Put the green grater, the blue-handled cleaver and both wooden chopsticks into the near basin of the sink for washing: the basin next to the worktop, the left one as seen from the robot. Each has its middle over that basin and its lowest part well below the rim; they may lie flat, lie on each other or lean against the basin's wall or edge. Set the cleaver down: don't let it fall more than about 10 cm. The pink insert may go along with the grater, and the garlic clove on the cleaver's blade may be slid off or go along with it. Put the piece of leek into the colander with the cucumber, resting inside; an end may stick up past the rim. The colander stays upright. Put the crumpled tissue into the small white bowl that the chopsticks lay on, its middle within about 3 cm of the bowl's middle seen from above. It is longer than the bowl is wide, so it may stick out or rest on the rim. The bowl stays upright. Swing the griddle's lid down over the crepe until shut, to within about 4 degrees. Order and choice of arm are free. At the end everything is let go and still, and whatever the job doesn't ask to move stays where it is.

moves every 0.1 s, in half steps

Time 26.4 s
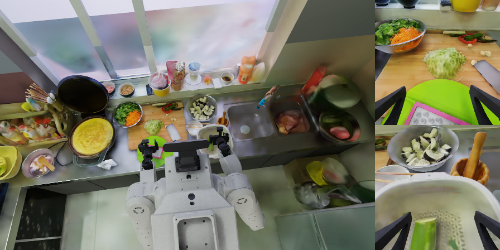C563 R550830400491559580599500511089e591821257 L424832389489536593599498513089e449823232

R495494504503492492500 L485484512496500500500
R490486508509484486500 L471460524494500500500
R486478514514470475500e617454547 L451430545492500501500
R486470520519464467500e641438565 L439404558492500501500
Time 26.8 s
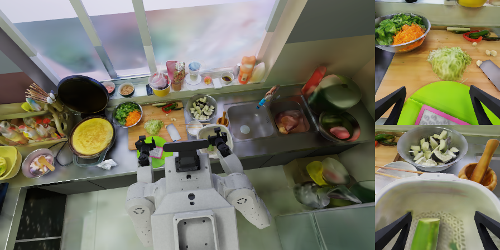C563 R546829400486557581597492522089e600817260 L418828392489545588599497514089e445826240

R482460524525456458500e656422585 L430394568490500502500
R474456527527446453500e662406602 L429390571488500502500e335508618
R468454528530440450500e661392616 L425390577487498501500e211456606
R467448530534434444500e659378627 L407388581482496505500e156414614
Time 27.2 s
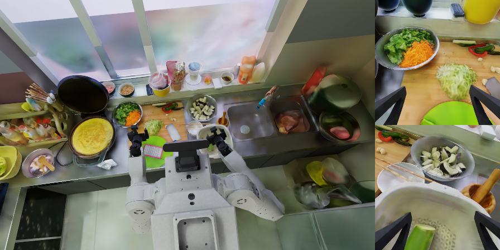C563 R542824403478552583588474539089e617808271 L409814402489549587599496515089e429829256

R466446533536430439500e652368636 L387382602482490509500e164396641
R464444533539426435500e641360642 L366370625483480511500e184386674
R463444536540422431500e627358646 L347362654491466516500e229390702
R461444537541420428500e609362642 L329360674498454522500e275394721
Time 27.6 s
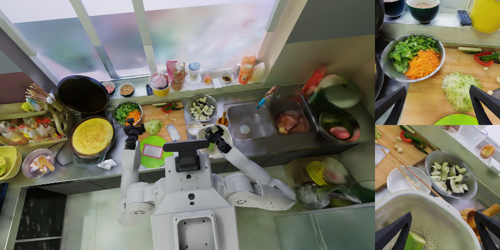C563 R536819406465546582567451556089e631797285 L402807411486551585598497518089e408825266

R447448536537424423500e577386648 L320370693509438529500e334408730
R437454535535428418500e545414650 L315380703521426533500e396424734
R410464533530436411500e504454664 L315392709530416533500e453440737
R380474529525440404500e467482685 L322404715539408534500e508452746
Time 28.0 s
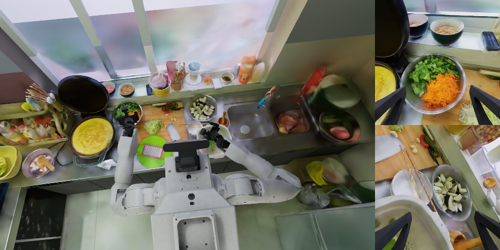C563 R528816408456547576537432564089e636789299 L387799429465544583593505537089e397819286

R354486533519446394500e427500721 L327412717546404536500e552454755
R329492541517448384500e388506763 L331414722552398540500e585448769
R315514553496460386500e339518792 L346418721556400538500e611438779
R300536565475472385500e289528814 L362424719556402540500e629418789
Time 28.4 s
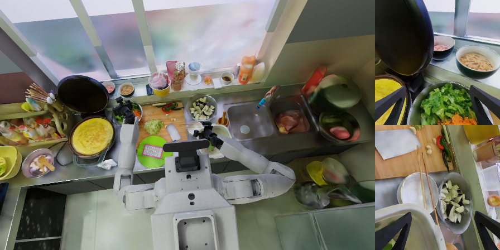C563 R517818408456556570514428567089e631792310 L370795447438529573577508563089e402817306

R301552578456486393500e244558797 L384428704554410539500e634406778
R300562586442498400500e202576781 L405432687551418536500e636392767
R306558586437508411500e186584751 L439438657540434532500e627402727
R313550583435516422500e184574726 L468444626532450526500e617416686
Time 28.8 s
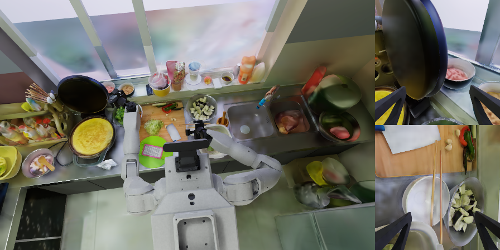C563 R506828414470575558493437578089e615800327 L355791464416509554555505584089e414810329

R335530566445516436500e221554694 L491454598525466520500e596430643
R355516552454516447500e259536664 L507464572518478512500e571446601
R374502540464516458500e300522636 L517476545510490505500e541466557
R396488530473514470500e339510610 L514486518
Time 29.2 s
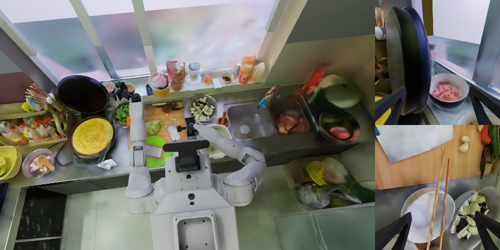C563 R497833418485587547486451586089e598805339 L358787474412502547547501588089e423804343

R419482523483510479500e381502581 L504490500
R443478520493506488500e423498551 L489496494
R470480516 L492496495
R499492509
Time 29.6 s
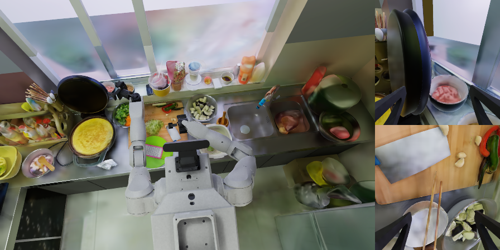C563 R486829420492590543485457589089e583806348 L357786474411501546546500589089e423804343

R513504506
R510502505
R507500506
R507500506
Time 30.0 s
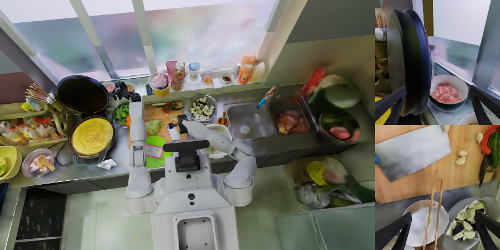C563 R487830420492590543486457589089e584806348 L357786473411501546546500589089e423804343

R506500504
R503500503
hold
hold
hold
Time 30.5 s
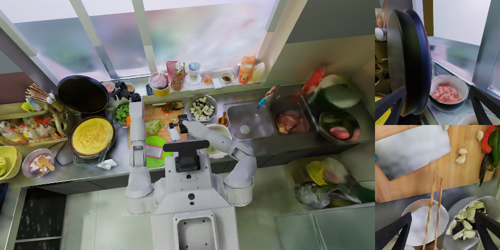C563 R488830420493590543486457589089e584806348 L357786473411501546546500589089e423804343

R500524506489504500470 L476500499
R498548511480506499470 L451500500
R498558516480506497468e456526487 L422498498e494488511
R491554510484504498485e450530481 L403498495e493484516
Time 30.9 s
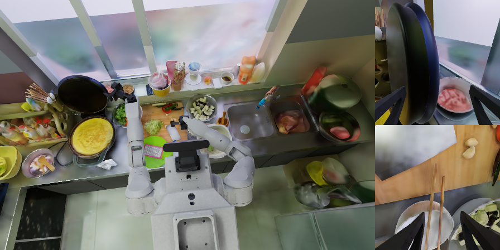C563 R490838425497594534490466593046e580807347 L345788472411502545545501589089e421803343

R486550501490502502492 L414492499
R486546497494498500500 L429490510
R493538503 L435486487506502498500
R495532508e470526473 L449486468513500495500e500510489
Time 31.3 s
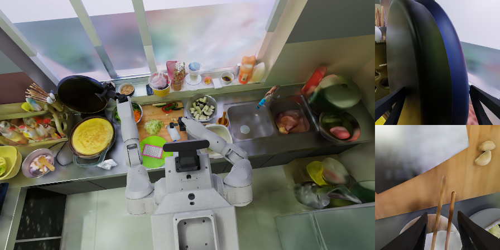C563 R488846425497595531489469595042e575811344 L332786471412501547547497588089e418801344

R495520504498500501460e469526471 L475484446521500492500e523534472
R490510495499500503460 L502496433525500486500
R485508482496496501473 L505500414527494485500
R495500491498498501494 L510510421525498486500
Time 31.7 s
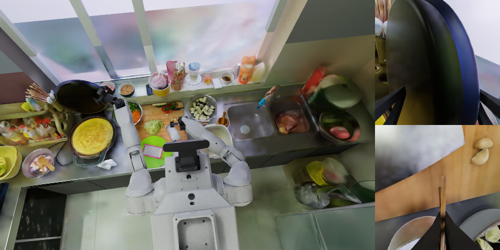C563 R488848427497595531490468594004e571814341 L333783461413501550548477585090e423808337

R495498493e482514481 L504514421523498487500
R496498495e477518479 L499518415525496486500e554542457
R492502490 L493522410524494484500e559538458
R486502486 L494530408525490482500
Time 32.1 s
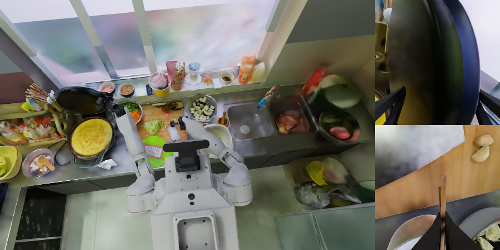C563 R489847426497595531491469595004e569816339 L336784448415499552547458577090e433816329

R493492494 L491534411523492482500
R497486497e486508491 L490540414521494483500
R496462501501496502496e486504497 L491548416521494483500
R493446503503494503496 L489554416522494481500e520530436
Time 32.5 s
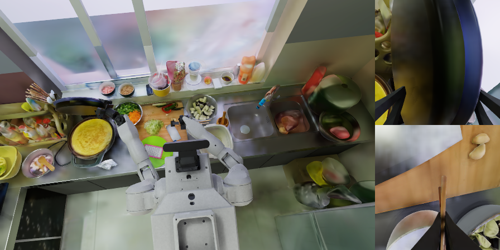C563 R489844426497595530490470595004e568816338 L338787435415497552542439567090e441821319

R492424495510492503496 L490562420521494481500e513530433
R499404503520494503496 L489566423519496482500
R505410502521494505496 L495562431518496485500
R507430502516496502496 L504548443520498486500
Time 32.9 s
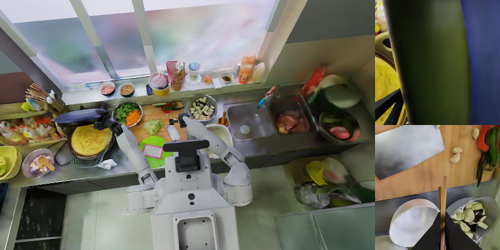C563 R488828426493591540486459590004e571815340 L333799418412501547531425559090e443826308

R504464500509498501496e500504496 L517524478512504493500e502512461
R500486500e493506492 L513502501504504499500e485508478
R497498497 L508480514502506506500
R493502492 L505466518505506509500
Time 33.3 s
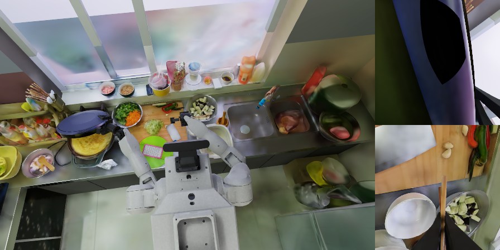C563 R490824427493590544487456589004e572815340 L336807415411506546525423558090e445828303

R493502494 L504468516505506507500
R495500498 L504468516505506507500
R497500497 L505466518505506509500
L505466518505506507500
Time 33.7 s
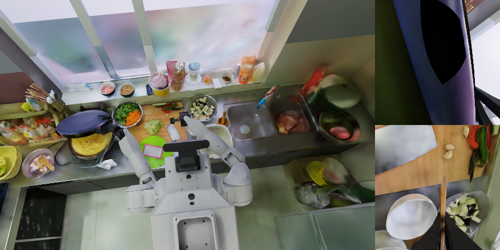C563 R489824427493590543486456589004e572815339 L336807415411506546525423558090e445828303

L505468518505506507500
L505466518505506509500
R526494494504498500496 L510472513511506500500
R551486489510496503496 L514480509513504490500
R593478479519496504496 L517484506516504485500e499502496
R624478477522498502496 L519488504517502483500e490502491
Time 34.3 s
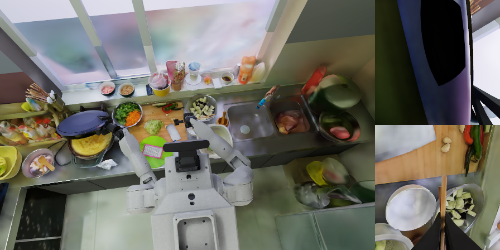C563 R499820424488585551485448584004e582816332 L337807414412512546516417553090e446828303

R638480470522496500496 L522494502516504485500
R640482467520496501496 L517496500514502486500
R641482477515498501496e610482403 L518500497516500485500
R649484487513502499496e604472408 L519504495517500483500e495504481
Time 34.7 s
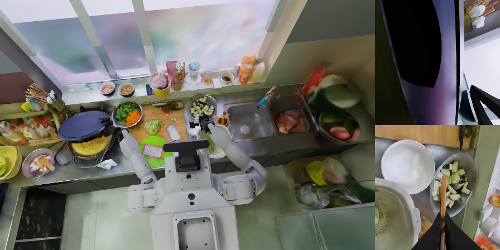C563 R525814421485578561485437576004e603813317 L339812411413521545503411546090e448828301

R652492503506508500496e595462429 L518510495517500483500e481508473
R651500512499512498496e587456447 L510510494515502488500
R646502523496514495496 L500512489516498487500
R639500532496514495496 L502512489516496485500e498502488
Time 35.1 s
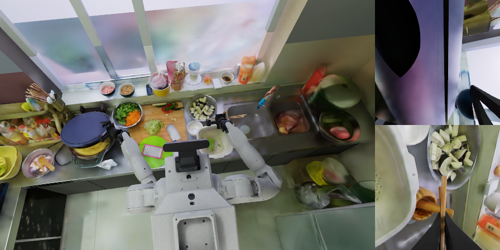C563 R554813424490578562491437577004e619806306 L341820409417530547488408537090e448829297

R638500534495516498496 L503512490516494485500e486504482
R638502534493516498496 L502516493515496488500
R637504533492516497496e548456492 L496514491513496490500
R638502534494516496496e546454497 L498510494514494492500e491502488
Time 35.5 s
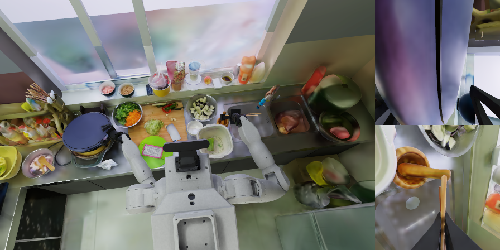C563 R580813431497580559500440580004e626800305 L342828406419537546474408529090e448830294

R639512538492518497496 L499508496512494493500e481504484
R637528543493522498496 L492508497511496496500
R607568544489524500496 L492504495511496496500
R579596544486526501496e483508534 L499500496514496497500e491502488
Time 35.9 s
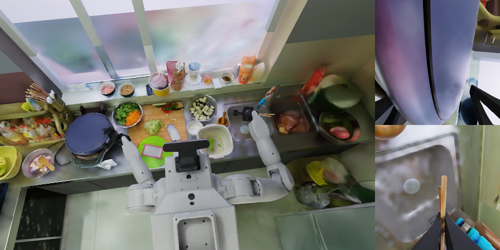C563 R605823438507584553511446584004e628797307 L343834405421541545465409522090e447830292

R550614545484526504496e468520545 L511490496509496501500e484504474
R538614548487526505496 L519482493
R530616549489526504496 L527484492
R523620547489524504496 L529482491
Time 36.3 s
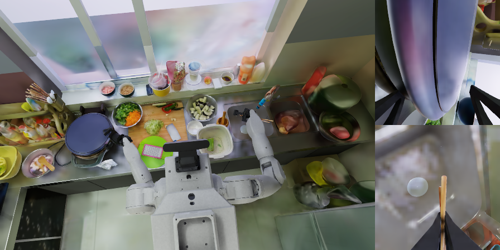C563 R613848446513590542527456586004e619802316 L346833402420539545466408520090e446831287

R514626542487520510496 L534486493e491504467
R511624541486518514496 L538492492e486504463
R507624540486512518496e437508574 L536488488492512507500
R502618538486508520496e439498580 L524482478485518512500
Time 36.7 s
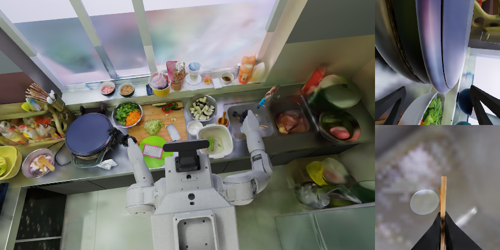C563 R615875452507595530539469587004e607806328 L355831401421539548469408523090e445831281

R501568525492504514496 L513482489491514510500
R502558523497504510496 L512480493489518511500
R497572525497502510496 L517474493484528513500e446498448
R506580515493504505496 L525466492481534516500e438494440
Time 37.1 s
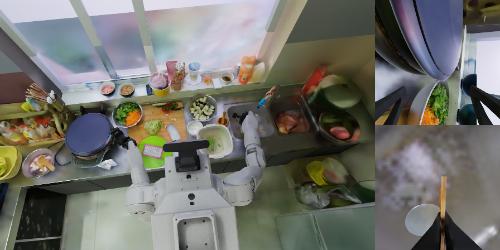C563 R616891455502597526543476587004e598805339 L359827400427538557481409536090e439831272

R491566510 L513466484478532519500
R488528513501500502536 L510472487481526516500
R494500513503502501536 L512474493486522514500
R503492507502500499527 L509486496493514509500e488496485
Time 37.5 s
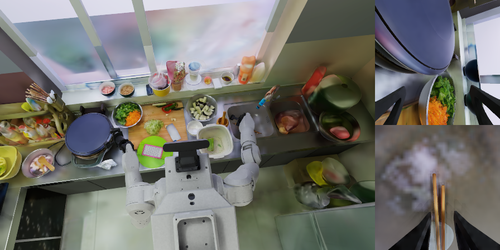C563 R613899456500597525543478588035e592805344 L360821398433538564498413549090e428830263

R508492505502500499508 L504494499497506503500e503500497
R508492505 L504500500
R506492504
R504494505
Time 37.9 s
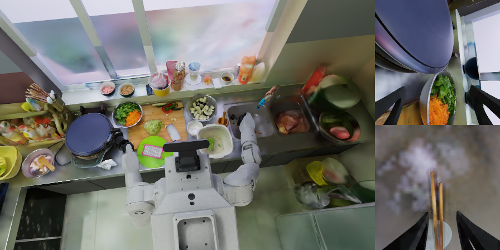C563 R614898456500597525543477587039e592805344 L361821397434538565499413549090e428830262

R503496503
hold
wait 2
R500476496503498497500 L504498488493508505500
R501450491504496494500 L506496476487516511500
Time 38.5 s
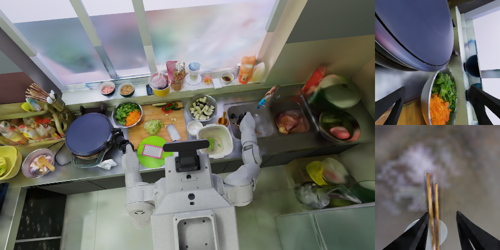C563 R613893458501596528542475587039e595805342 L363821397436539566502414552090e428829261

R503416486507492491500 L508496454477524518500
R508446482505494492500 L501498465484516513500e477488453
R510436477506492489500 L502494461482520515500e477484447
R506408472508490486500 L511492451474530521500
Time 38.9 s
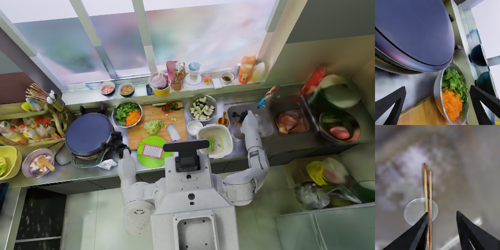C563 R613876454506594533534467588039e607805330 L365819389444543571524426563090e418824247

R489376472511482485500 L520494434465540526500
R501368470514482486500 L501504420462536530500
R504370466513482489500 L492510417460532530500e441440405
R494374462512478491500e588446444 L483534406453526529500e461442410
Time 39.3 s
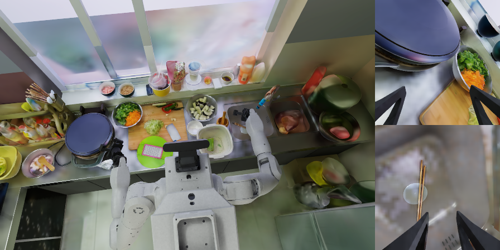C563 R613851450508590543522456587039e620800319 L364820375451550571550449570090e407815232

R483380455511476496500e585440448 L468554396451518528500
R479378450511474496500e580438445 L459572400454508524500
R481378452511474496500 L450576404457500523500e502466445
R463392448511470496500 L454560426469498519500e526492468
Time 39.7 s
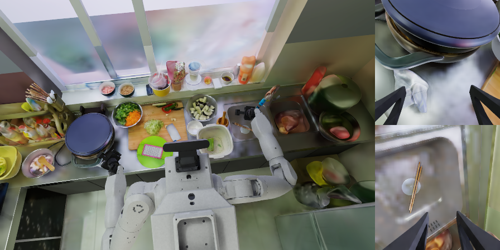C563 R609826443501585552506448585039e634790309 L355832356444561557560482578090e403806219

R441404441512464498500 L467548444478496511500
R409442432511458500500 L490530468488498502500
R391476429506458500500 L499512486e539520502
R375510426503458503500e517482467 L499502498e550530513
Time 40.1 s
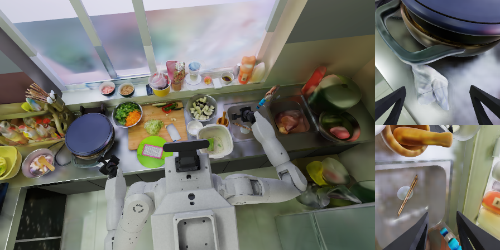C563 R591812432486580558483440578039e641783301 L352837350441563551560492580090e408807217

R373518432503458503500e513486478
R380518435504460500500 L503502503
R381510441505460502500 L500498504e531520514
R375508443505458502500 Le545528517
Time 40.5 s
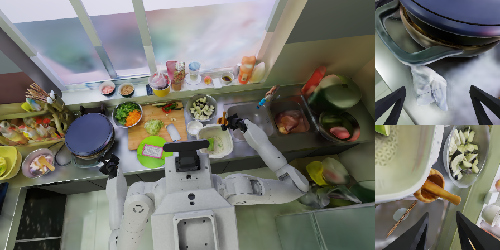C563 R566816419468578553462438568039e642782299 L352837350442563551560491580090e413810218

R376508445505458502500
R373504451504454500500 L507504502
R373502455504450499500e477522541 Le536520514
R386496465504452494500e472526554 Le541522516
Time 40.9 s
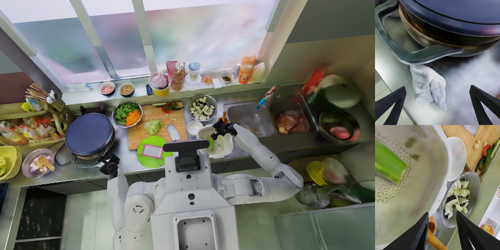C563 R541820407453578540440438551039e638786303 L352837350442563551560490580090e418813220

R428488485504470494500
R427486490502470495500
R444494489500476496500
R432500486500468494500 Le528514513
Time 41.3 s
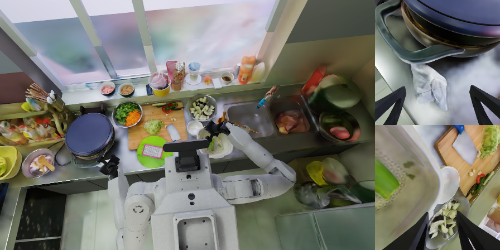C563 R528819403449580530428441536039e632791312 L352837350442564551559490580090e422815221

R448496492500476496500 Le531516514
R436500490499470492500
R449494496502476495500
R437498492501468491500
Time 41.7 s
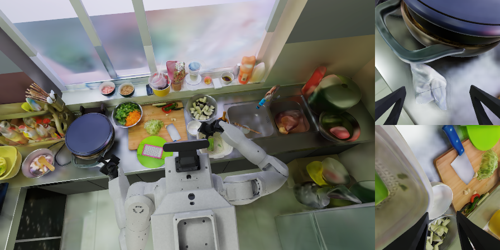C563 R517820400448584519419445521039e625795320 L353838350442564551559489580090e425816223

R451496495500476494500
R435502489498468490500
R448494494500476496500 Le516508509
R427498490499468492500 Le516508509
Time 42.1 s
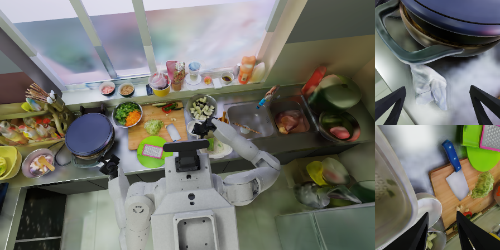C563 R506821397451587507413451504039e616798329 L352837350442563551560490580090e425816223

R407498482498454488500
R390508476497444482500
R374496478499442487500e402482618
R389522485505450479512e409470613
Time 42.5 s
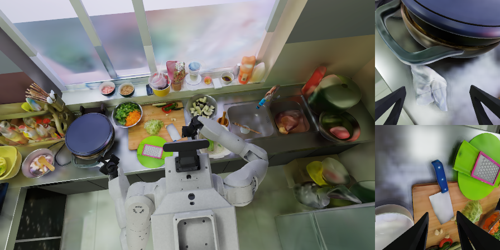C563 R488823390460591490412459477042e601800344 L352837350442563551559490580090e426817224

R401552489507450469512e403464609
R423570500512460465515e411470591
R432570501514470469510e419474574
R456536502509484484505e448484544
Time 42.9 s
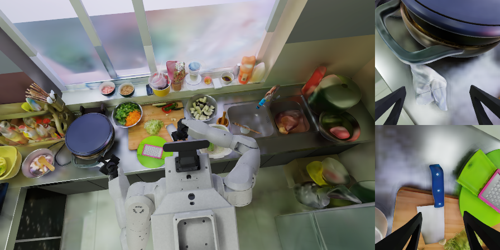C563 R476837388481597489413478455059e589795357 L352837350442563551559490580090e426817224

R482500509503496497500
R504488516
R508502505
hold
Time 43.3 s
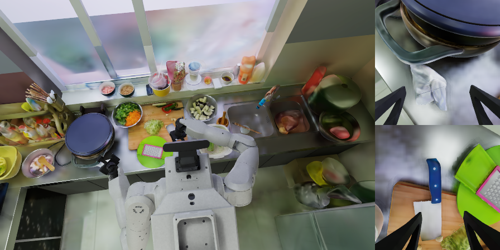C563 R475835390481598490413479455059e587794359 L352837350442563551559490580090e427818225

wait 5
R499526498504500494500 L488526502497488499500
R498550494508500486500 L479550506497476497500
R497562493508500486495e488488518 L476568511497472493500
R488560485503498492495e490478525 L482572515499474492500e562542583
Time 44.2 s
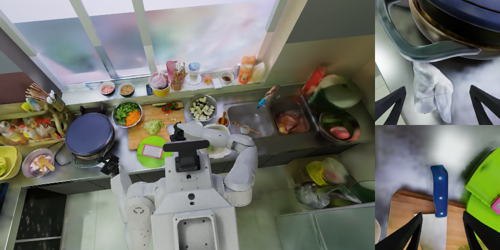C563 R476847386489599492413487453056e585795359 L348847351437566541547491588090e431822232

R495538504504500494500 L481560512499482496500e557534568
R499518526506504498500 L491554510500490496500
R496522512e499486513 L495546508
R496530501e501484514 L486538501e515506518
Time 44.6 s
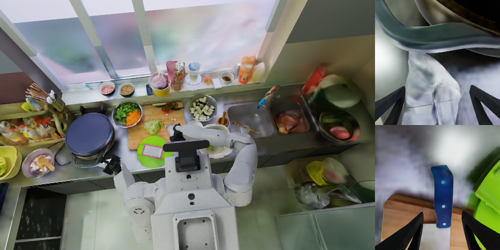C563 R475853388491599494412489453054e584793361 L347857353436567537542490590090e438826241

R500518500502500499460 L489520500501498502460e517506517
R498498511504500500460 L496506500502498499460
R498494505501500502461 L505502502501500497460
R497494503501500502474 L502502499500500500468
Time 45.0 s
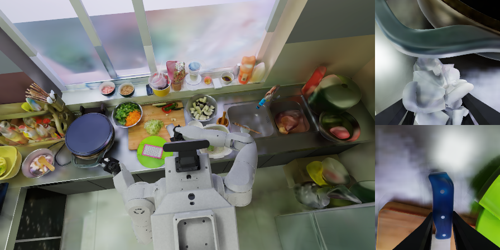C563 R476856388491599494412490453027e584792362 L344858353435567537541490591052e439827242

R498494505501500502474 L501502497500500500473
R498494505501500502474 L502502499500500500473
R498496505 L503500501500500500473
R502482495495500498490 L500478500
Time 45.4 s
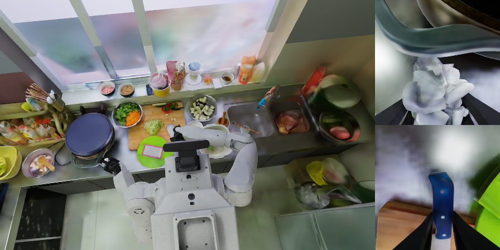C563 R476855388491599493412489454027e584791362 L345858353435567537541490591052e439827242

R508468486489500494490 L500456500
R509460486486500491490 L508430510501510502490
R506458483484500493490e500444543 L512418515501518504490
R510464477490500495490e509440539 L518414519501524504490e475492484
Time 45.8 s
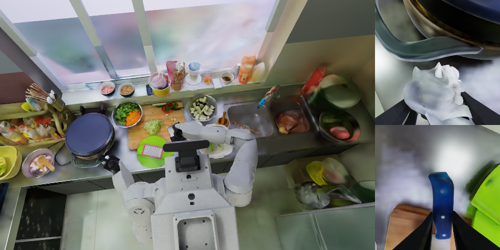C563 R478849384498599483411490455027e585786366 L349847356440568542549489587047e438826241

R514462475494500496490e517446532 L515404522505528507478e459488477
R514446482499500509490 L514422518502524506478
R516436492503502518490 L511440513501520504480
R518424495502506527490 L504468505501510502483e454484475
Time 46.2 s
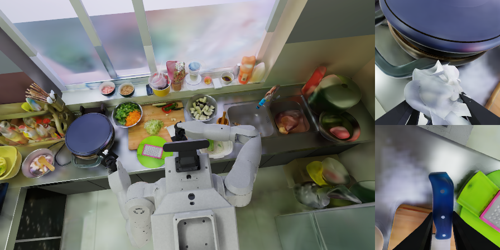C563 R479838380489598482412482456027e591779369 L352832360445565553562488578042e430824238

R517416504503508531490 L497490499499504503483e458484475
R513426506503506529490e568468482 L493500494497500503483
R514442503502504523490e556472485 L494500496
R511470502502504510490 Le486492491
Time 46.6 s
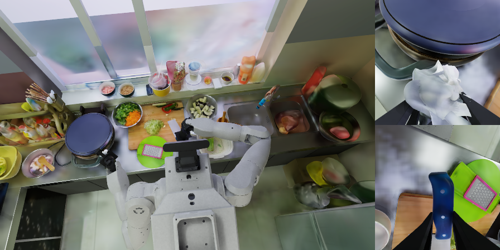C563 R482825382471595485415467459027e603774366 L351831360445564553563490577042e426822235

R504490499 Le485492489
R497500493
R497500493
R497500493
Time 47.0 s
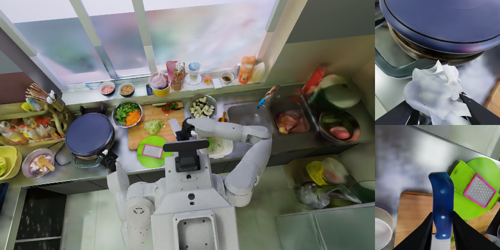C563 R482824382470594485415467460027e604773365 L352831360445565553563489577042e425822235

R497500493
R497500493
R499502496
hold
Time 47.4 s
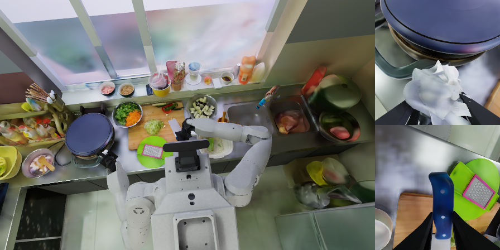C563 R482824381470594485415467460027e605773365 L351831360445564553563490577042e424822234

hold
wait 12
R523486508497506510490 L527496509501512497490
R544470515493514520490 L552492518503522497490
R588458532492528524490 L580486529503532497490
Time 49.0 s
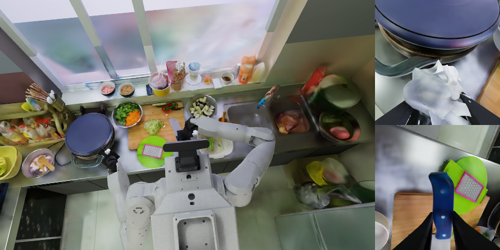C563 R485819382459590484417456465027e611772361 L358831362451565559569488571042e422820231

R620464543492540523490 L592484533503536497490e436460456
R631466544495554521490e633450395 L597482533503540497490e417452457
R630470542496558519490e624448389 L597480533503542497490e409450465
R611478532496550512490e599454406 L557484519500526500490
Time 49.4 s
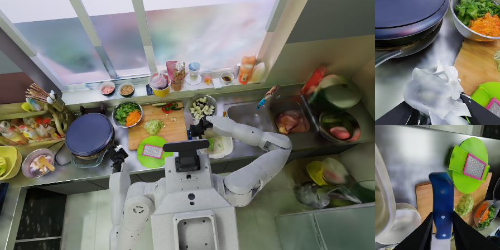C563 R501814390447585493416447487027e629766347 L376828368470565570585484551042e409812225

R616482534497556510490e595450401 L557486521502524499490
R589490524500542506490e566462427 L540492514502516499490e448472494
R594492526501544504490e563458424 L560490522503524497490e428462498
R563494518501530502490 L538488515501518502490
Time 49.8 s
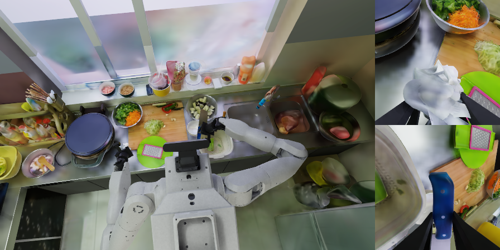C563 R519813395444582510419443513027e642759333 L386827371481565574590482539042e399807224

R573494521499536503490 L554484522503524501490
R589488530500550506490 L583484530505532496490e436470518
R619486542500558506490 L604482537504540494490e420464531
R644496549500562500490 L598474541504542499490e413464547
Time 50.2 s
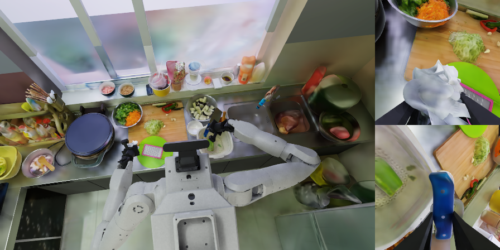C563 R535810401446580528430439539027e649750321 L402826376500564577596478518042e389802227

R641500553499562498490 L592472544504540500490
R636498557499558498490 L592476544506536500490
R630498559497556499490 L591482542506536498490
R633498562497556497490 L589484542504534499490e441484581
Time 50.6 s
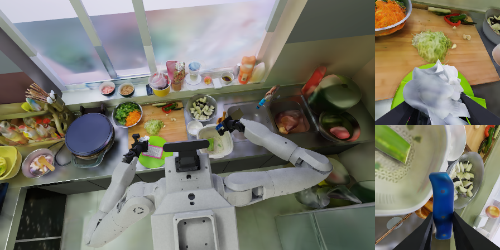C563 R561811412462581545452441565027e654742312 L423823383522562576597475492041e378800239

R632498564499554496490 L584484545503532503490e442484593
R634498564499554496490 L583480549504532505490
R632498564499554496490 L587482552504532505490
R632498564499554498490 L596486555503532503490e483510612
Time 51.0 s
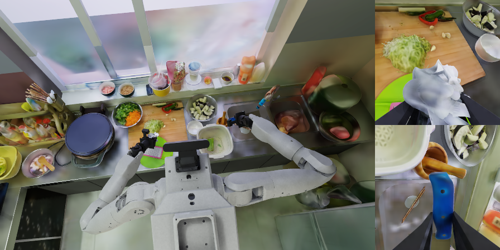C563 R586812424484583553479444580027e655739310 L437822390534562571594477474041e371799254

R623516568497552497490 L606492553503536503490e485508622
R616532573493550498490 L611490560504538505490e491510632
R585570570489542500490 L618490566505540507490e500512644
R553596565486534503490e465586559 L628490570503542507490e511512655
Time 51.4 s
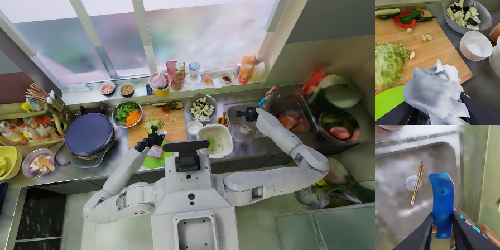C563 R609820437503586551506448585027e653745315 L451823395544562565589478461041e371801268

R526618556484526502490e455598560 L642490572503546507490e520512668
R519638548480522504490e446606564 L652490576504548509490e527508680
R517624532484518502490e455584550 L627488567505540507490e518498656
R512626530482518503490e449580552 L638490569505544507490e525494668
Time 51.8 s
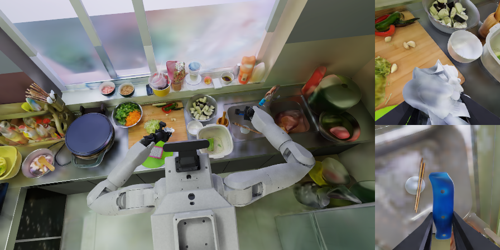C563 R612840445508590543517457589027e645760325 L464824401552563558583479448041e372802283

R502578521488510502490 L610488558505536507490e515484642
R504568533493510503490 L617488564503538507490e523482654
R508540531496508501490 L593488552503532507490e516476629
R519564533492512501490 L606488557503534507490e528476637
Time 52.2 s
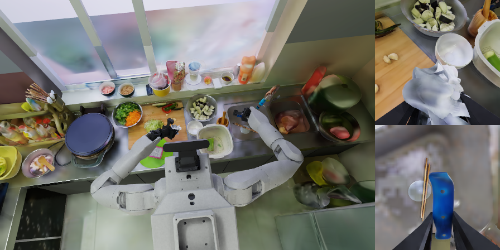C563 R614855449509593536524463590027e637769332 L476824406558564551576481437041e374801297

R502552521493506503490 L580486546504526505490e518472613
R502570527492508501490 L593486552504530505490e530474621
R495554519493504503490 L568484542504522505490e520472595
R502570527493504503490 L578486547504524505490e532474604
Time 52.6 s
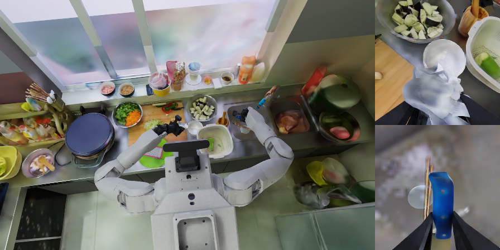C563 R614868453509595529528469591027e629777338 L488825411563566542567483428041e377798312

R496552519494502502490 L557484536503518503490e521474576
R507564523492506501490 L567484540505520502490e532476582
R495554515493502503490 L545484528504514500490
R500566522493502503490 L547496533503514501490
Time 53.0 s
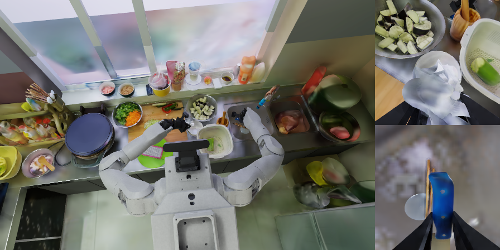C563 R615881456508597524530475592027e620783345 L500824417567566535558484420041e382794326

R491548514 L534498517502510499490
R498554518494504500490 L542514525501512504490e525478553
R492544514 L530504516501508502490e513474544
R501544514 L532514522501508502490
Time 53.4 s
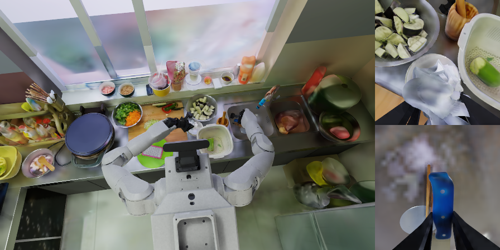C563 R614893458507598521531478593027e608788351 L506829420568567530553484416041e386792333

R491550510 L535522529504508500490
R500532506 L531538520503506501490
R501508502 L526548505
R499494503 L516548502e514504509
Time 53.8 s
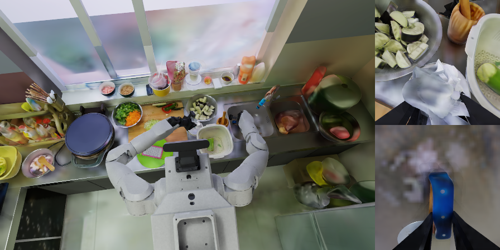C563 R612898458507598521530478593027e602790353 L511837423569566529550486415041e391792337

R508492505 L513546499e512504508
R510492505498500501529 L500528511500502500540
R506492504498500501529 L495500521502502499540
R504494505500500500525 L495490519502502499530
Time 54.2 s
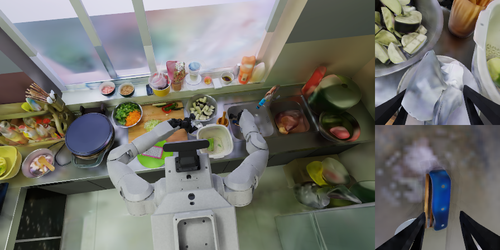C563 R613896460507597521531478593051e602790354 L510843424569567528550485415075e392793337

R501502497500500500506 L500488511502502499510
R502506495 L503492503
R502506493 L503494501
R499504496 L503494501
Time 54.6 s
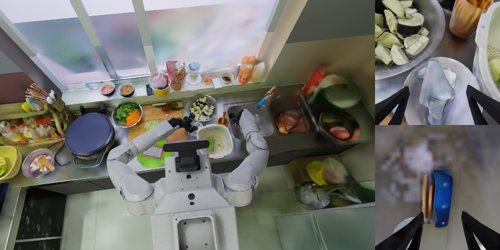C563 R614896460507597521531478592054e602790354 L510842424569567528549485414080e392792338

L503494501
L501496502
hold
hold
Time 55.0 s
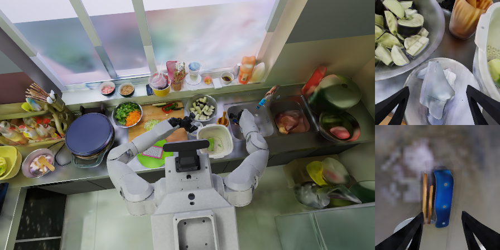C563 R614896460507597521531478592054e602790354 L510842424569567528549485414080e392792338

hold
hold
hold
hold
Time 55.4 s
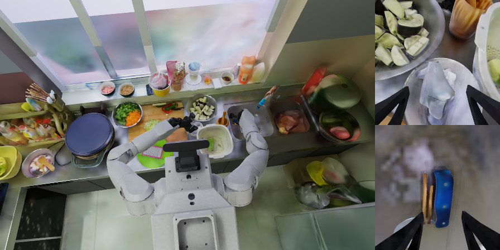C563 R614896460507597521531478592054e602790354 L510842424569567528549485414080e392792338

hold
hold
hold
hold
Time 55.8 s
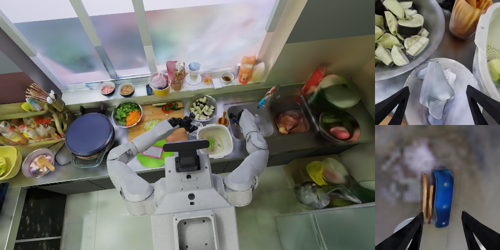C563 R614896460507597521531478592054e602790354 L510842424569567528549485414080e392792338

hold
hold
hold
hold
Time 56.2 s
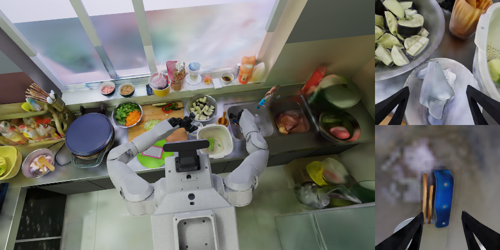C563 R614896460507597521531478592054e602790354 L510842424569567528549485414080e392792338

hold
hold
R500474494504500499500 L490474495
R501448487507498497500 L479450491
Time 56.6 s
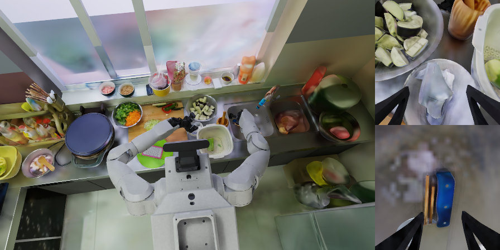C563 R612892459509597524530475592054e608788351 L510837423570566527548485414080e390790338

R510424481510498498500 L461420498512502508500
R517432483508498499500 L462448508512500508500
R512426482509498496500 L453442512518500512500
R501442487507498497500 L468466506511500511500
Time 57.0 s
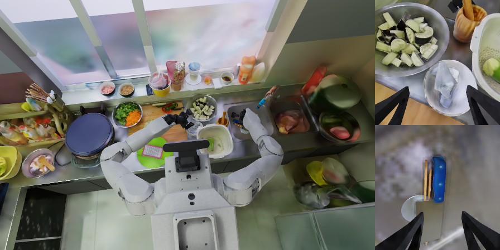C563 R615879456510595529529470591054e621782343 L502826426565568534549496413080e384785337

R493426483511494500500 L471478509522506519500
R504444483508498499500 L480494514518504514500
R507424474509496496500 L472488522527504520500
R515438483509500495500 L482486515520504514500e484466513
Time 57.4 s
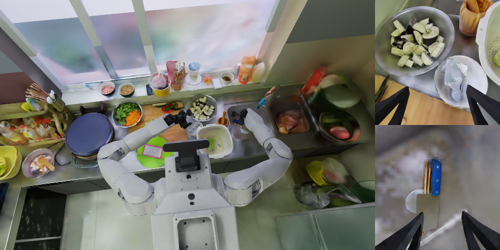C563 R613867453509593535526464590054e631776336 L499824427559569541544515412080e381781339

R505416479511492496500 L469482525528504521500e480456514
R508440486507494497500 L475482525520502514500
R491416476508488499500 L467478530530504521500
R495394470512486498500 L444486539534508532500
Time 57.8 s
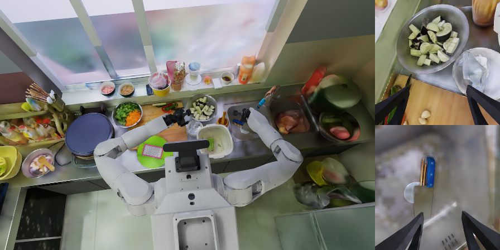C563 R612852449509591541520458588054e639768330 L493822433550568553537538415080e378774341

R490418474508486499500 L455492528522504524500
R501410474510486498500 L439484543523502525500
R494392468512480498500 L408496557521502537500
R468368457514472499500 L379504569515500544500
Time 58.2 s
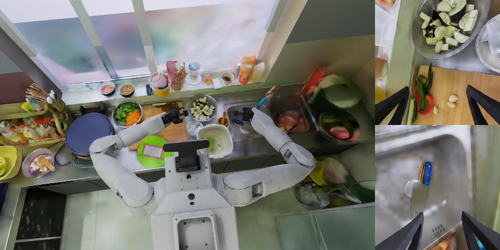C563 R608833443503587549508451587054e648756321 L480822441537570561522557421080e374766342

R462372452516472498500 L364502574509494539500
R447388447519470499500 L363500577509494539500
R415426441518468502500 L373512571502494538496e496478506
R391458435517468504500 L379520571496494534500e506492510
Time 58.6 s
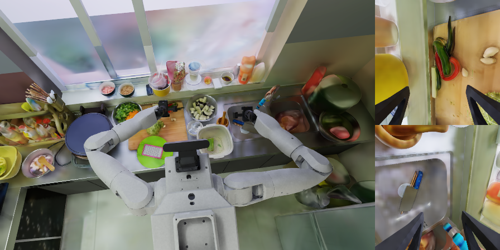C563 R596812434492579561491439579054e654743311 L452823456514575565507564424078e372757345

R373490433517468504500 L388542571482490524481
R373510432515468505500 L398564568469486519484
R374514435513470506500 L419566574464484512473e569516555
R373508438513470506500 L438558578464484506481e591530563
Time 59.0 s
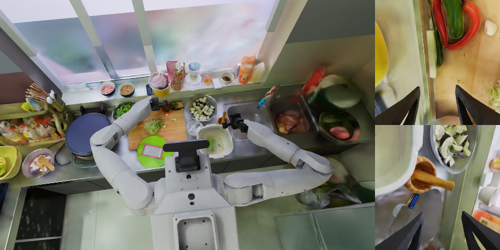C563 R571813422476571566477430568054e655743309 L430834469499588547508547412044e380757352

R368506442516470507500 L454554563469486503481
R365508441514472508500e485556510 L461560543469488503491e591526553
R367512440511474506500e480572514 L483538522484494502495
R356516434511474506500e472584517 L503516507
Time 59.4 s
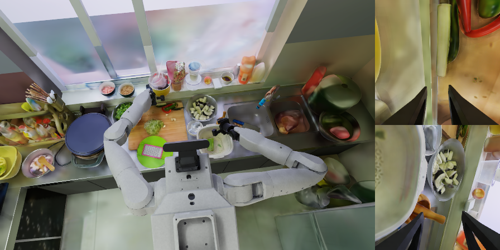C563 R549812414463563568468422554054e652752312 L424842477495594532513533406030e393761360

R342528424510472509500e463598525 L516508496
R337530422504472511500 L499506496
R355520441504480509500 L497508497
R365514452505482509500 L497508497e502516495
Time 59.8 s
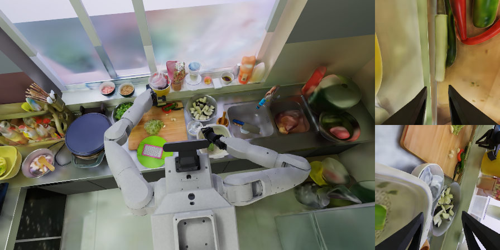C563 R520819399449559563463419546054e644770316 L426842477496594533513533406030e394761360

R365508456507482508500 L499506496e502516495
R411502470504490505500 L500508494
R411504470503490507500 L500506496
R399512462507486506500
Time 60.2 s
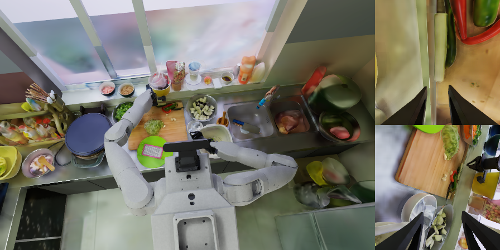C563 R501821392441554561462416539054e634783321 L426842477496594533513533406030e394763360

R376526445507482506500 L501496502
R379544427506482510500e428584498
R400556421506484510500e441574480
R434578412504486509500
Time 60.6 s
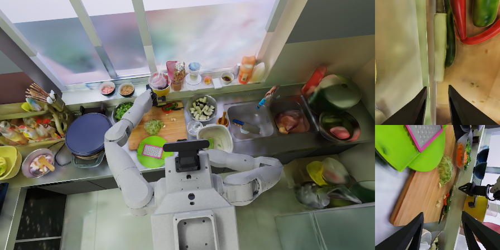C563 R477831376430546555464411528054e622798320 L426842477496594532513533406030e394763360

R456590408500486506500
R475574430502492506496
R486558447501494504500
R494528474
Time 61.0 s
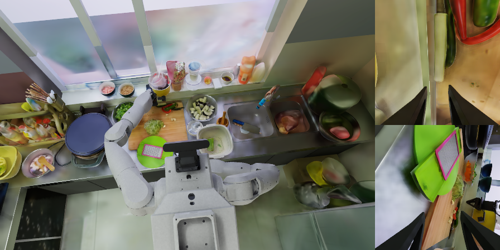C563 R475843364426544552465410526050e620803314 L426842477496594532513533406030e394763360

R495508493
R498496507
R498496507
R500498504
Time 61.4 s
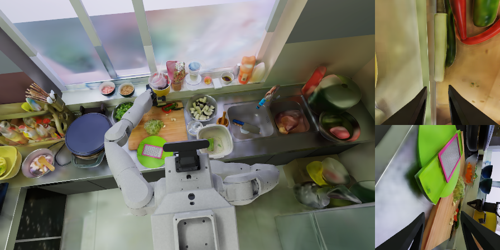C563 R474844364426544551465410526050e620803314 L426842477496594532513533406030e394763360

R500498504
R500498504
hold
hold
hold
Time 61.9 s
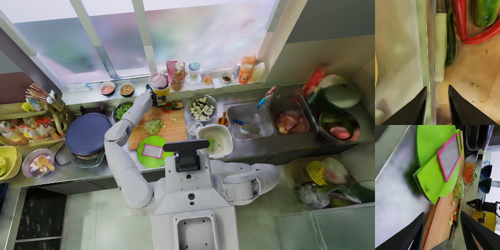C563 R474843364426543552465410526050e619803314 L426842477496594532513533406030e394763360

hold
R495518504503500501500
R488536509504500505500
R484552508502500506500 L495520504
R482552505501500504500 L491540505500502500500
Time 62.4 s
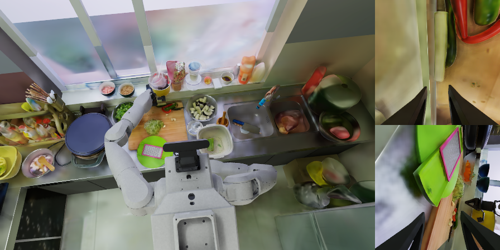C563 R472849368425538554468408522050e617805314 L424844477496595532513533406030e395764360

R478540504 L490550506
R475524508 L496548506
R474508510 L507538508
R475504512 L507528508
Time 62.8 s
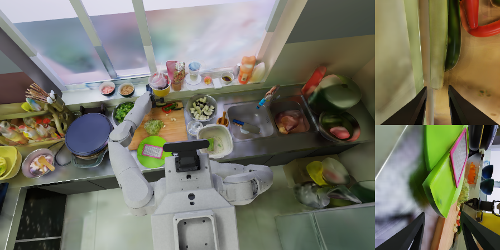C563 R468854369425538553469408522050e612809314 L422852478496595532513532406030e399767360

R475502514 L505518507
R476500516 L502512506
R478500515 L501510504
R478502515 L500510504
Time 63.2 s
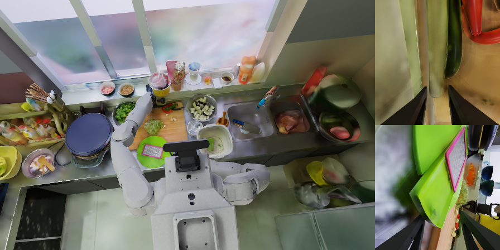C563 R463854372425538554469408522050e608811316 L422854479496595532513532406030e401768361

R488498507502500506483 L497508503500502500470
R497494499506500510483 L503504501500502500470
R504492494507500512475 L504502500500502500481
R507498491506500510484 L504502500500500500482
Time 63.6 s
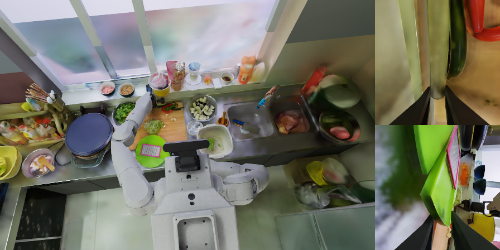C563 R462852373422530555476405517020e607812316 L422855480496595532513532406019e402769361

R509500490505500509476 L503502501500500500482
R508498493505500509484
R507500495502500506487
R506502498501500502488
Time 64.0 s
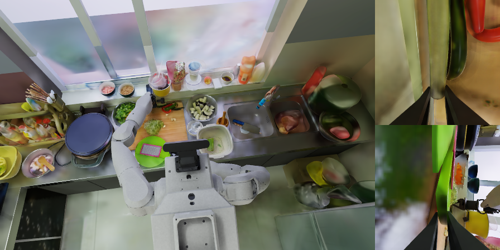C563 R463851372421524556481403514013e608812313 L422855480496595532513532406019e402769361

R504502499500500500488 L503480492
L503458486
R510482498501500502490 L507436478504504500490
R516462498502500506490 L500416478511504500490
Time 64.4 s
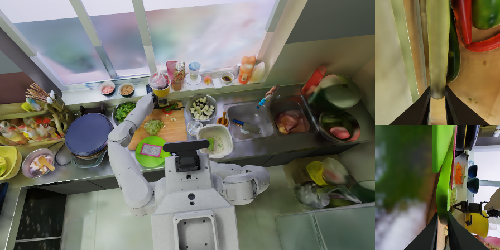C563 R464849372421523556481403513013e609811313 L429847474498594533508533406019e394766358

R526444496505500509490 L498410468518506502490e411478453
R516458498505500507490 L494438479515504501490e438492462
R518456495505500507490 L507444467517508500490
R519452495505500507490 L509452458518510502490
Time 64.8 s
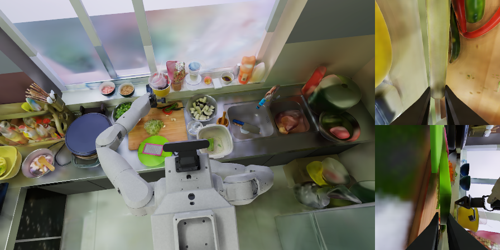C563 R468841372420518557485402511011e614808312 L430833468499589545503546411019e381762351

R519442493505500509490 L529446452517514500490
R513460499505500507490 L505464479511506500490
R504480500 L490486495
R497490499 L487494505
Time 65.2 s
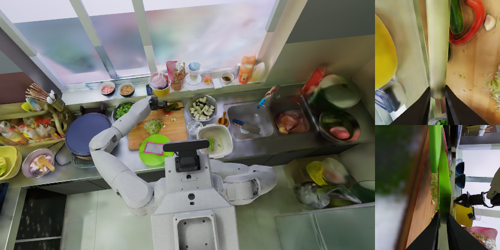C563 R471838372420516557486401509011e617806312 L432830465501587549500549413019e376761347

R495490498 L493494503
R495490498 L494494502
R495490498 L495494504
R497490497 L495494504
R497492499 L497496503
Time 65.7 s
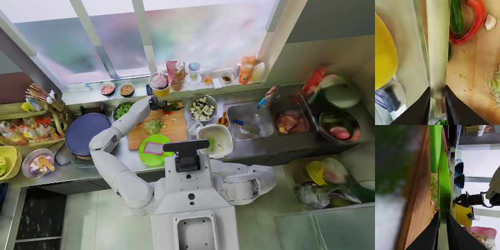C563 R470837372420516557487401509011e617806312 L432830465501587549500549413019e376761347

R497494499
hold
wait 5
R515478505
R530456512500502500490
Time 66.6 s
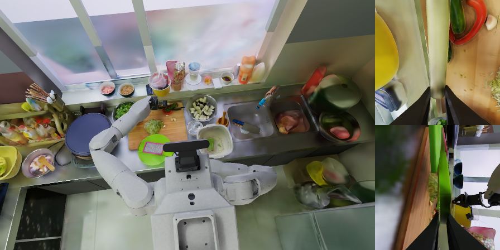C563 R471834371419515557489401509011e618805312 L431829465501587549500549413019e376761347

R553424520
R572412530501506497490
R586402533501508497490
R591402529501508497490
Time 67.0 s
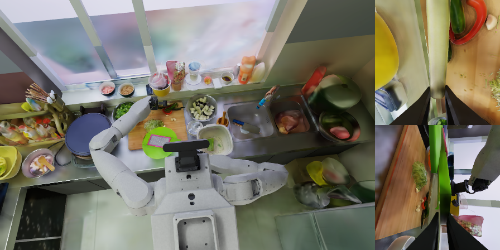C563 R484815377422514560490401510011e629794312 L431829465501587549500549413019e376761347

R599422524499512498490
R572460515500510496490
R574472514500510496490
R552484508497508497490
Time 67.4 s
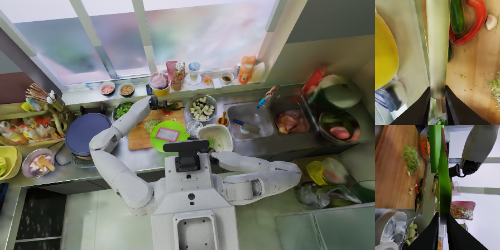C563 R498805381426514566490401510011e640780310 L431829465501587549500549413019e376761347

R574480508499512498490
R566492509499512498490
R582492513499516498490
R568500508497514497490
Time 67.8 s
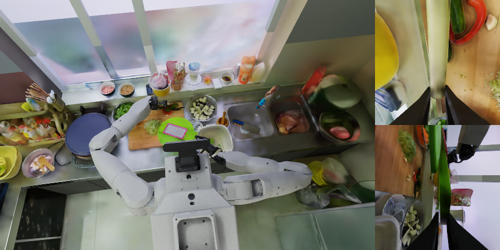C563 R513801383434514573492401511011e648768306 L431829465501587549500549413019e376761347

R580498507499516496490
R567502506499512496490
R581496509500516496490
R570500509499514496490
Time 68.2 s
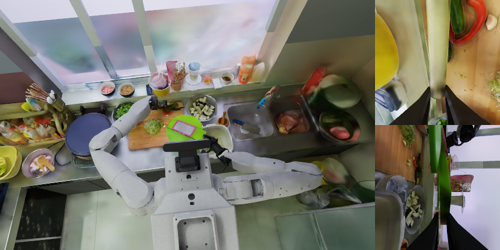C563 R525799385440514579493401512011e653757302 L431829465501587549500549413019e376761347

R581496509499516496490 L525494488503506501490
R567502506499512496490 L524494489503506501490
R592496509500518496490 L541492478504510499490
R624496514499526496490 L569484462506518498490
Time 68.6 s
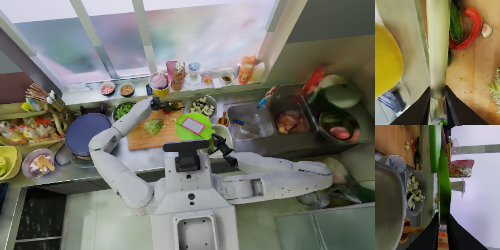C563 R540799386449515585495401514011e656743300 L437827463503585552496552415019e376761346

R647492518498530494490 L599476446507526497490
R659496517497530493490e509352486 L615474438510530498490
R665496517497528493490e501356487 L616476435510530498490
R671502515495526493490e494360485 L621478431507530497490
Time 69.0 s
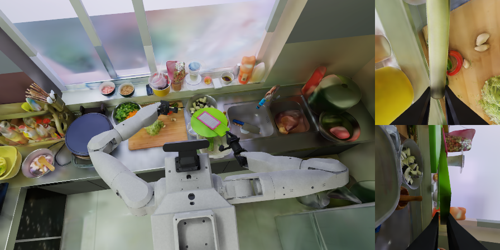C563 R564796388465516592497401516011e658721297 L459821452515581556480558421019e375761346

R677510515493526492490e490370480 L622480433507532497490e515518505
R681504520495522491490e486384475 L622484433504532500490e521520511
R673502519495516491490e485402472 L630494426500534500490
R660502519495514491490 L634498424497536499490
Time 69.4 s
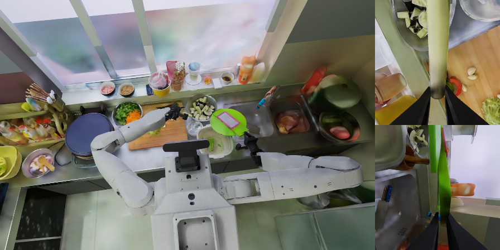C563 R596799390478523595497403523011e656701293 L482818440527579555465561429019e378763348

R649500519495510493490 L631498428498536501490
R646506516494508496490 L627496429498534501490
R648510511493510494490e492472475 L628490431498534501490
R653518518488512492490e496486478 L630488430498534501490
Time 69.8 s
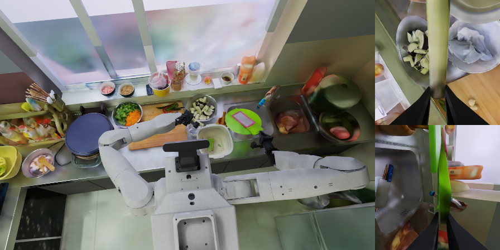C563 R623803392483529594497404529011e654694290 L506818426538580546449560438019e388765354

R645522525484510493490 L628488433500534500490e567522534
R608550546469506493490 L630492430498536501490e572528532
R580582557453504490490 L630498426498534501490
R545606555447502491490 L627514423495534504490
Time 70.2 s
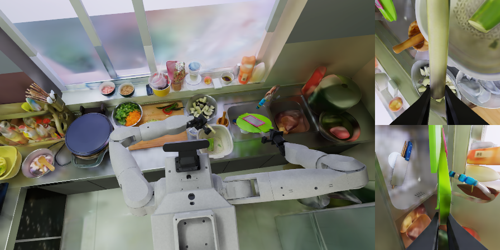C563 R643814401489553584492415552011e655698292 L531816413548580536436560452019e402768361

R523624543444502494490 L624524428494536507490
R511632522447502495490 L603562445491532514490e601534523
R506626515453502495490 L584592461489526521490e606544513
R509602501471502496490 L559620470486520525490
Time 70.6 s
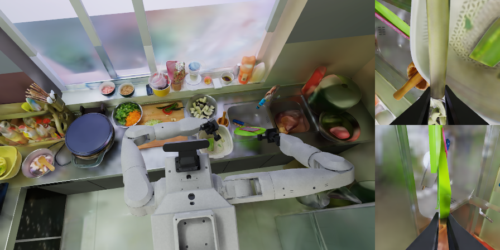C563 R642838406491579561489438578011e658715298 L549828405544587522421549464019e420774365

R511578489487504499490 L542632471485516527490
R511554485493502498490 L525606482490510519490e566556481
R516534487 L518580491495506508490e542562471
R518520495 L508570488
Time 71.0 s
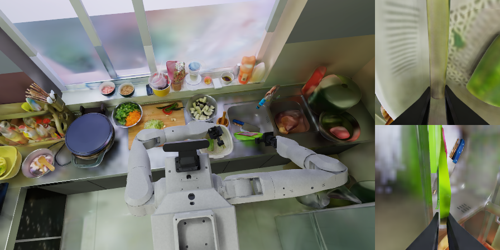C563 R642849403491582557489442581011e658725299 L555847402536592514414539467019e432782363

R516512498 L498574490
R514508499499502498524 L497542493498500501518e507530480
R514504497499502498524 L500514496500500500518e503520486
R516502496499502498519 L502502493498500501515
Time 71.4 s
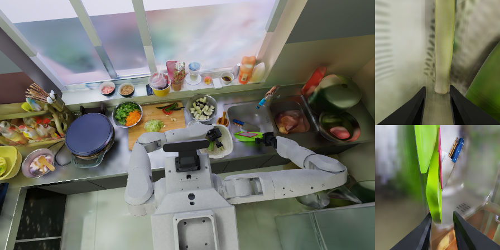C563 R642849404491581558489441580032e658725299 L554855403536592514414538465034e433787360

R516502496 L499504492
R516502496 L498504494
R515502494 L498504494
R511502496 L498504494
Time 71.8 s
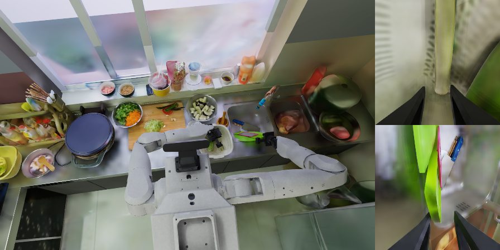C563 R643849404491581559489441580033e658725299 L554855403535593514414538465035e433787360

R506502498 L498504494
R504502499 L499504496
hold
hold
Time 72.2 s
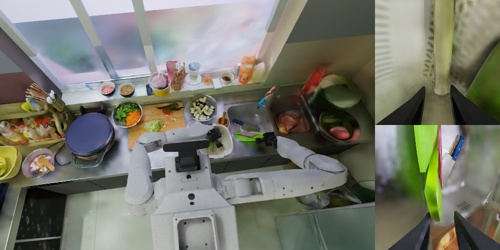C563 R644849404492581558489441580033e658725299 L554855402535593514414537466035e433787360

hold
hold
R500486489 L496480500502498495500
R503472480 L492460501503496492500
R507460474 L491430504506492487500
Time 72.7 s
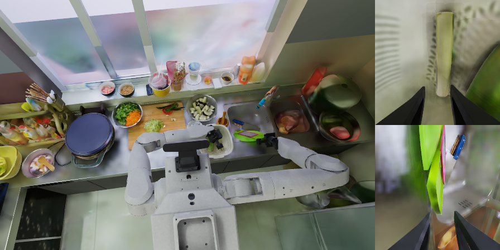C563 R645847401492581558490442581033e658720298 L555851399538592514415540466035e431787360

R508454476 L482414515508488486500e453500490
R505442468506500500500 L475394523511484483500e447498491
R503436458513500501500 L475390514510484481500
R505426451518498502500 L477402502508488482500
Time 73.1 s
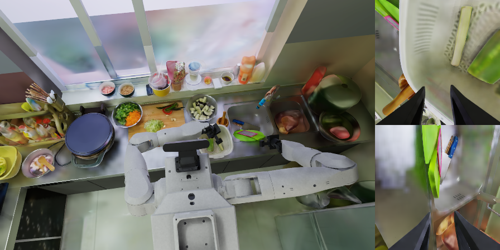C563 R646835392491576565491435575033e656704296 L550829401546586523424552460035e421785359

R507416457522498502500 L481410505509488484500
R506422466520500501500 L484424508508488488500
R504436473517500500500 L487434511506492489500
R499464486511498500500 L494462511504496494500
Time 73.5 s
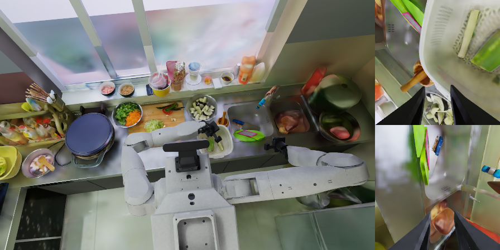C563 R648823387492568573491426567033e653692293 L548818401550582528429558459035e416784358

R494488496 L497484508
R493502498 L499492509
R494502500 L501494508
R494500500 L500494506
R494500500 L500494506
R496500500 L500494506
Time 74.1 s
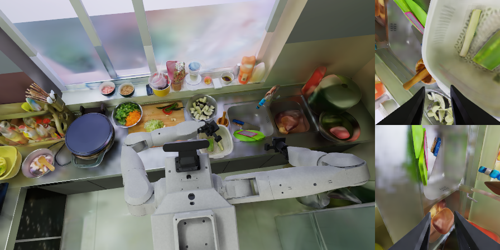C563 R647822386491567574491426566033e653691292 L548817402550581529430558458035e416784358

L501496504
hold
hold
hold
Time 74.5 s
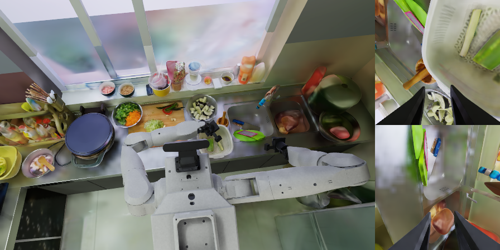C563 R647822386491567574491426566033e653691292 L547817402550581529430558458035e416784358

hold
hold
hold
hold
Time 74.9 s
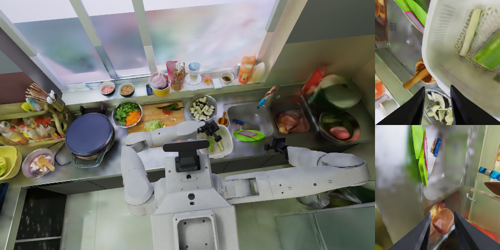C563 R647822386491567574491426566033e653691292 L547817402550581529430558458035e416784358

hold
hold
hold
hold
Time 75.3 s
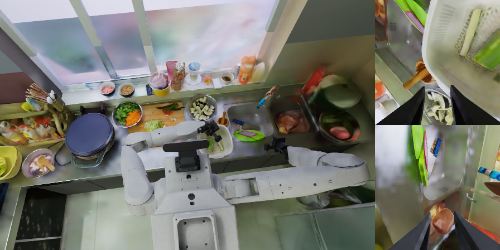C563 R647822386491567574491426566033e653691292 L547817402550581529430558458035e416784358

done
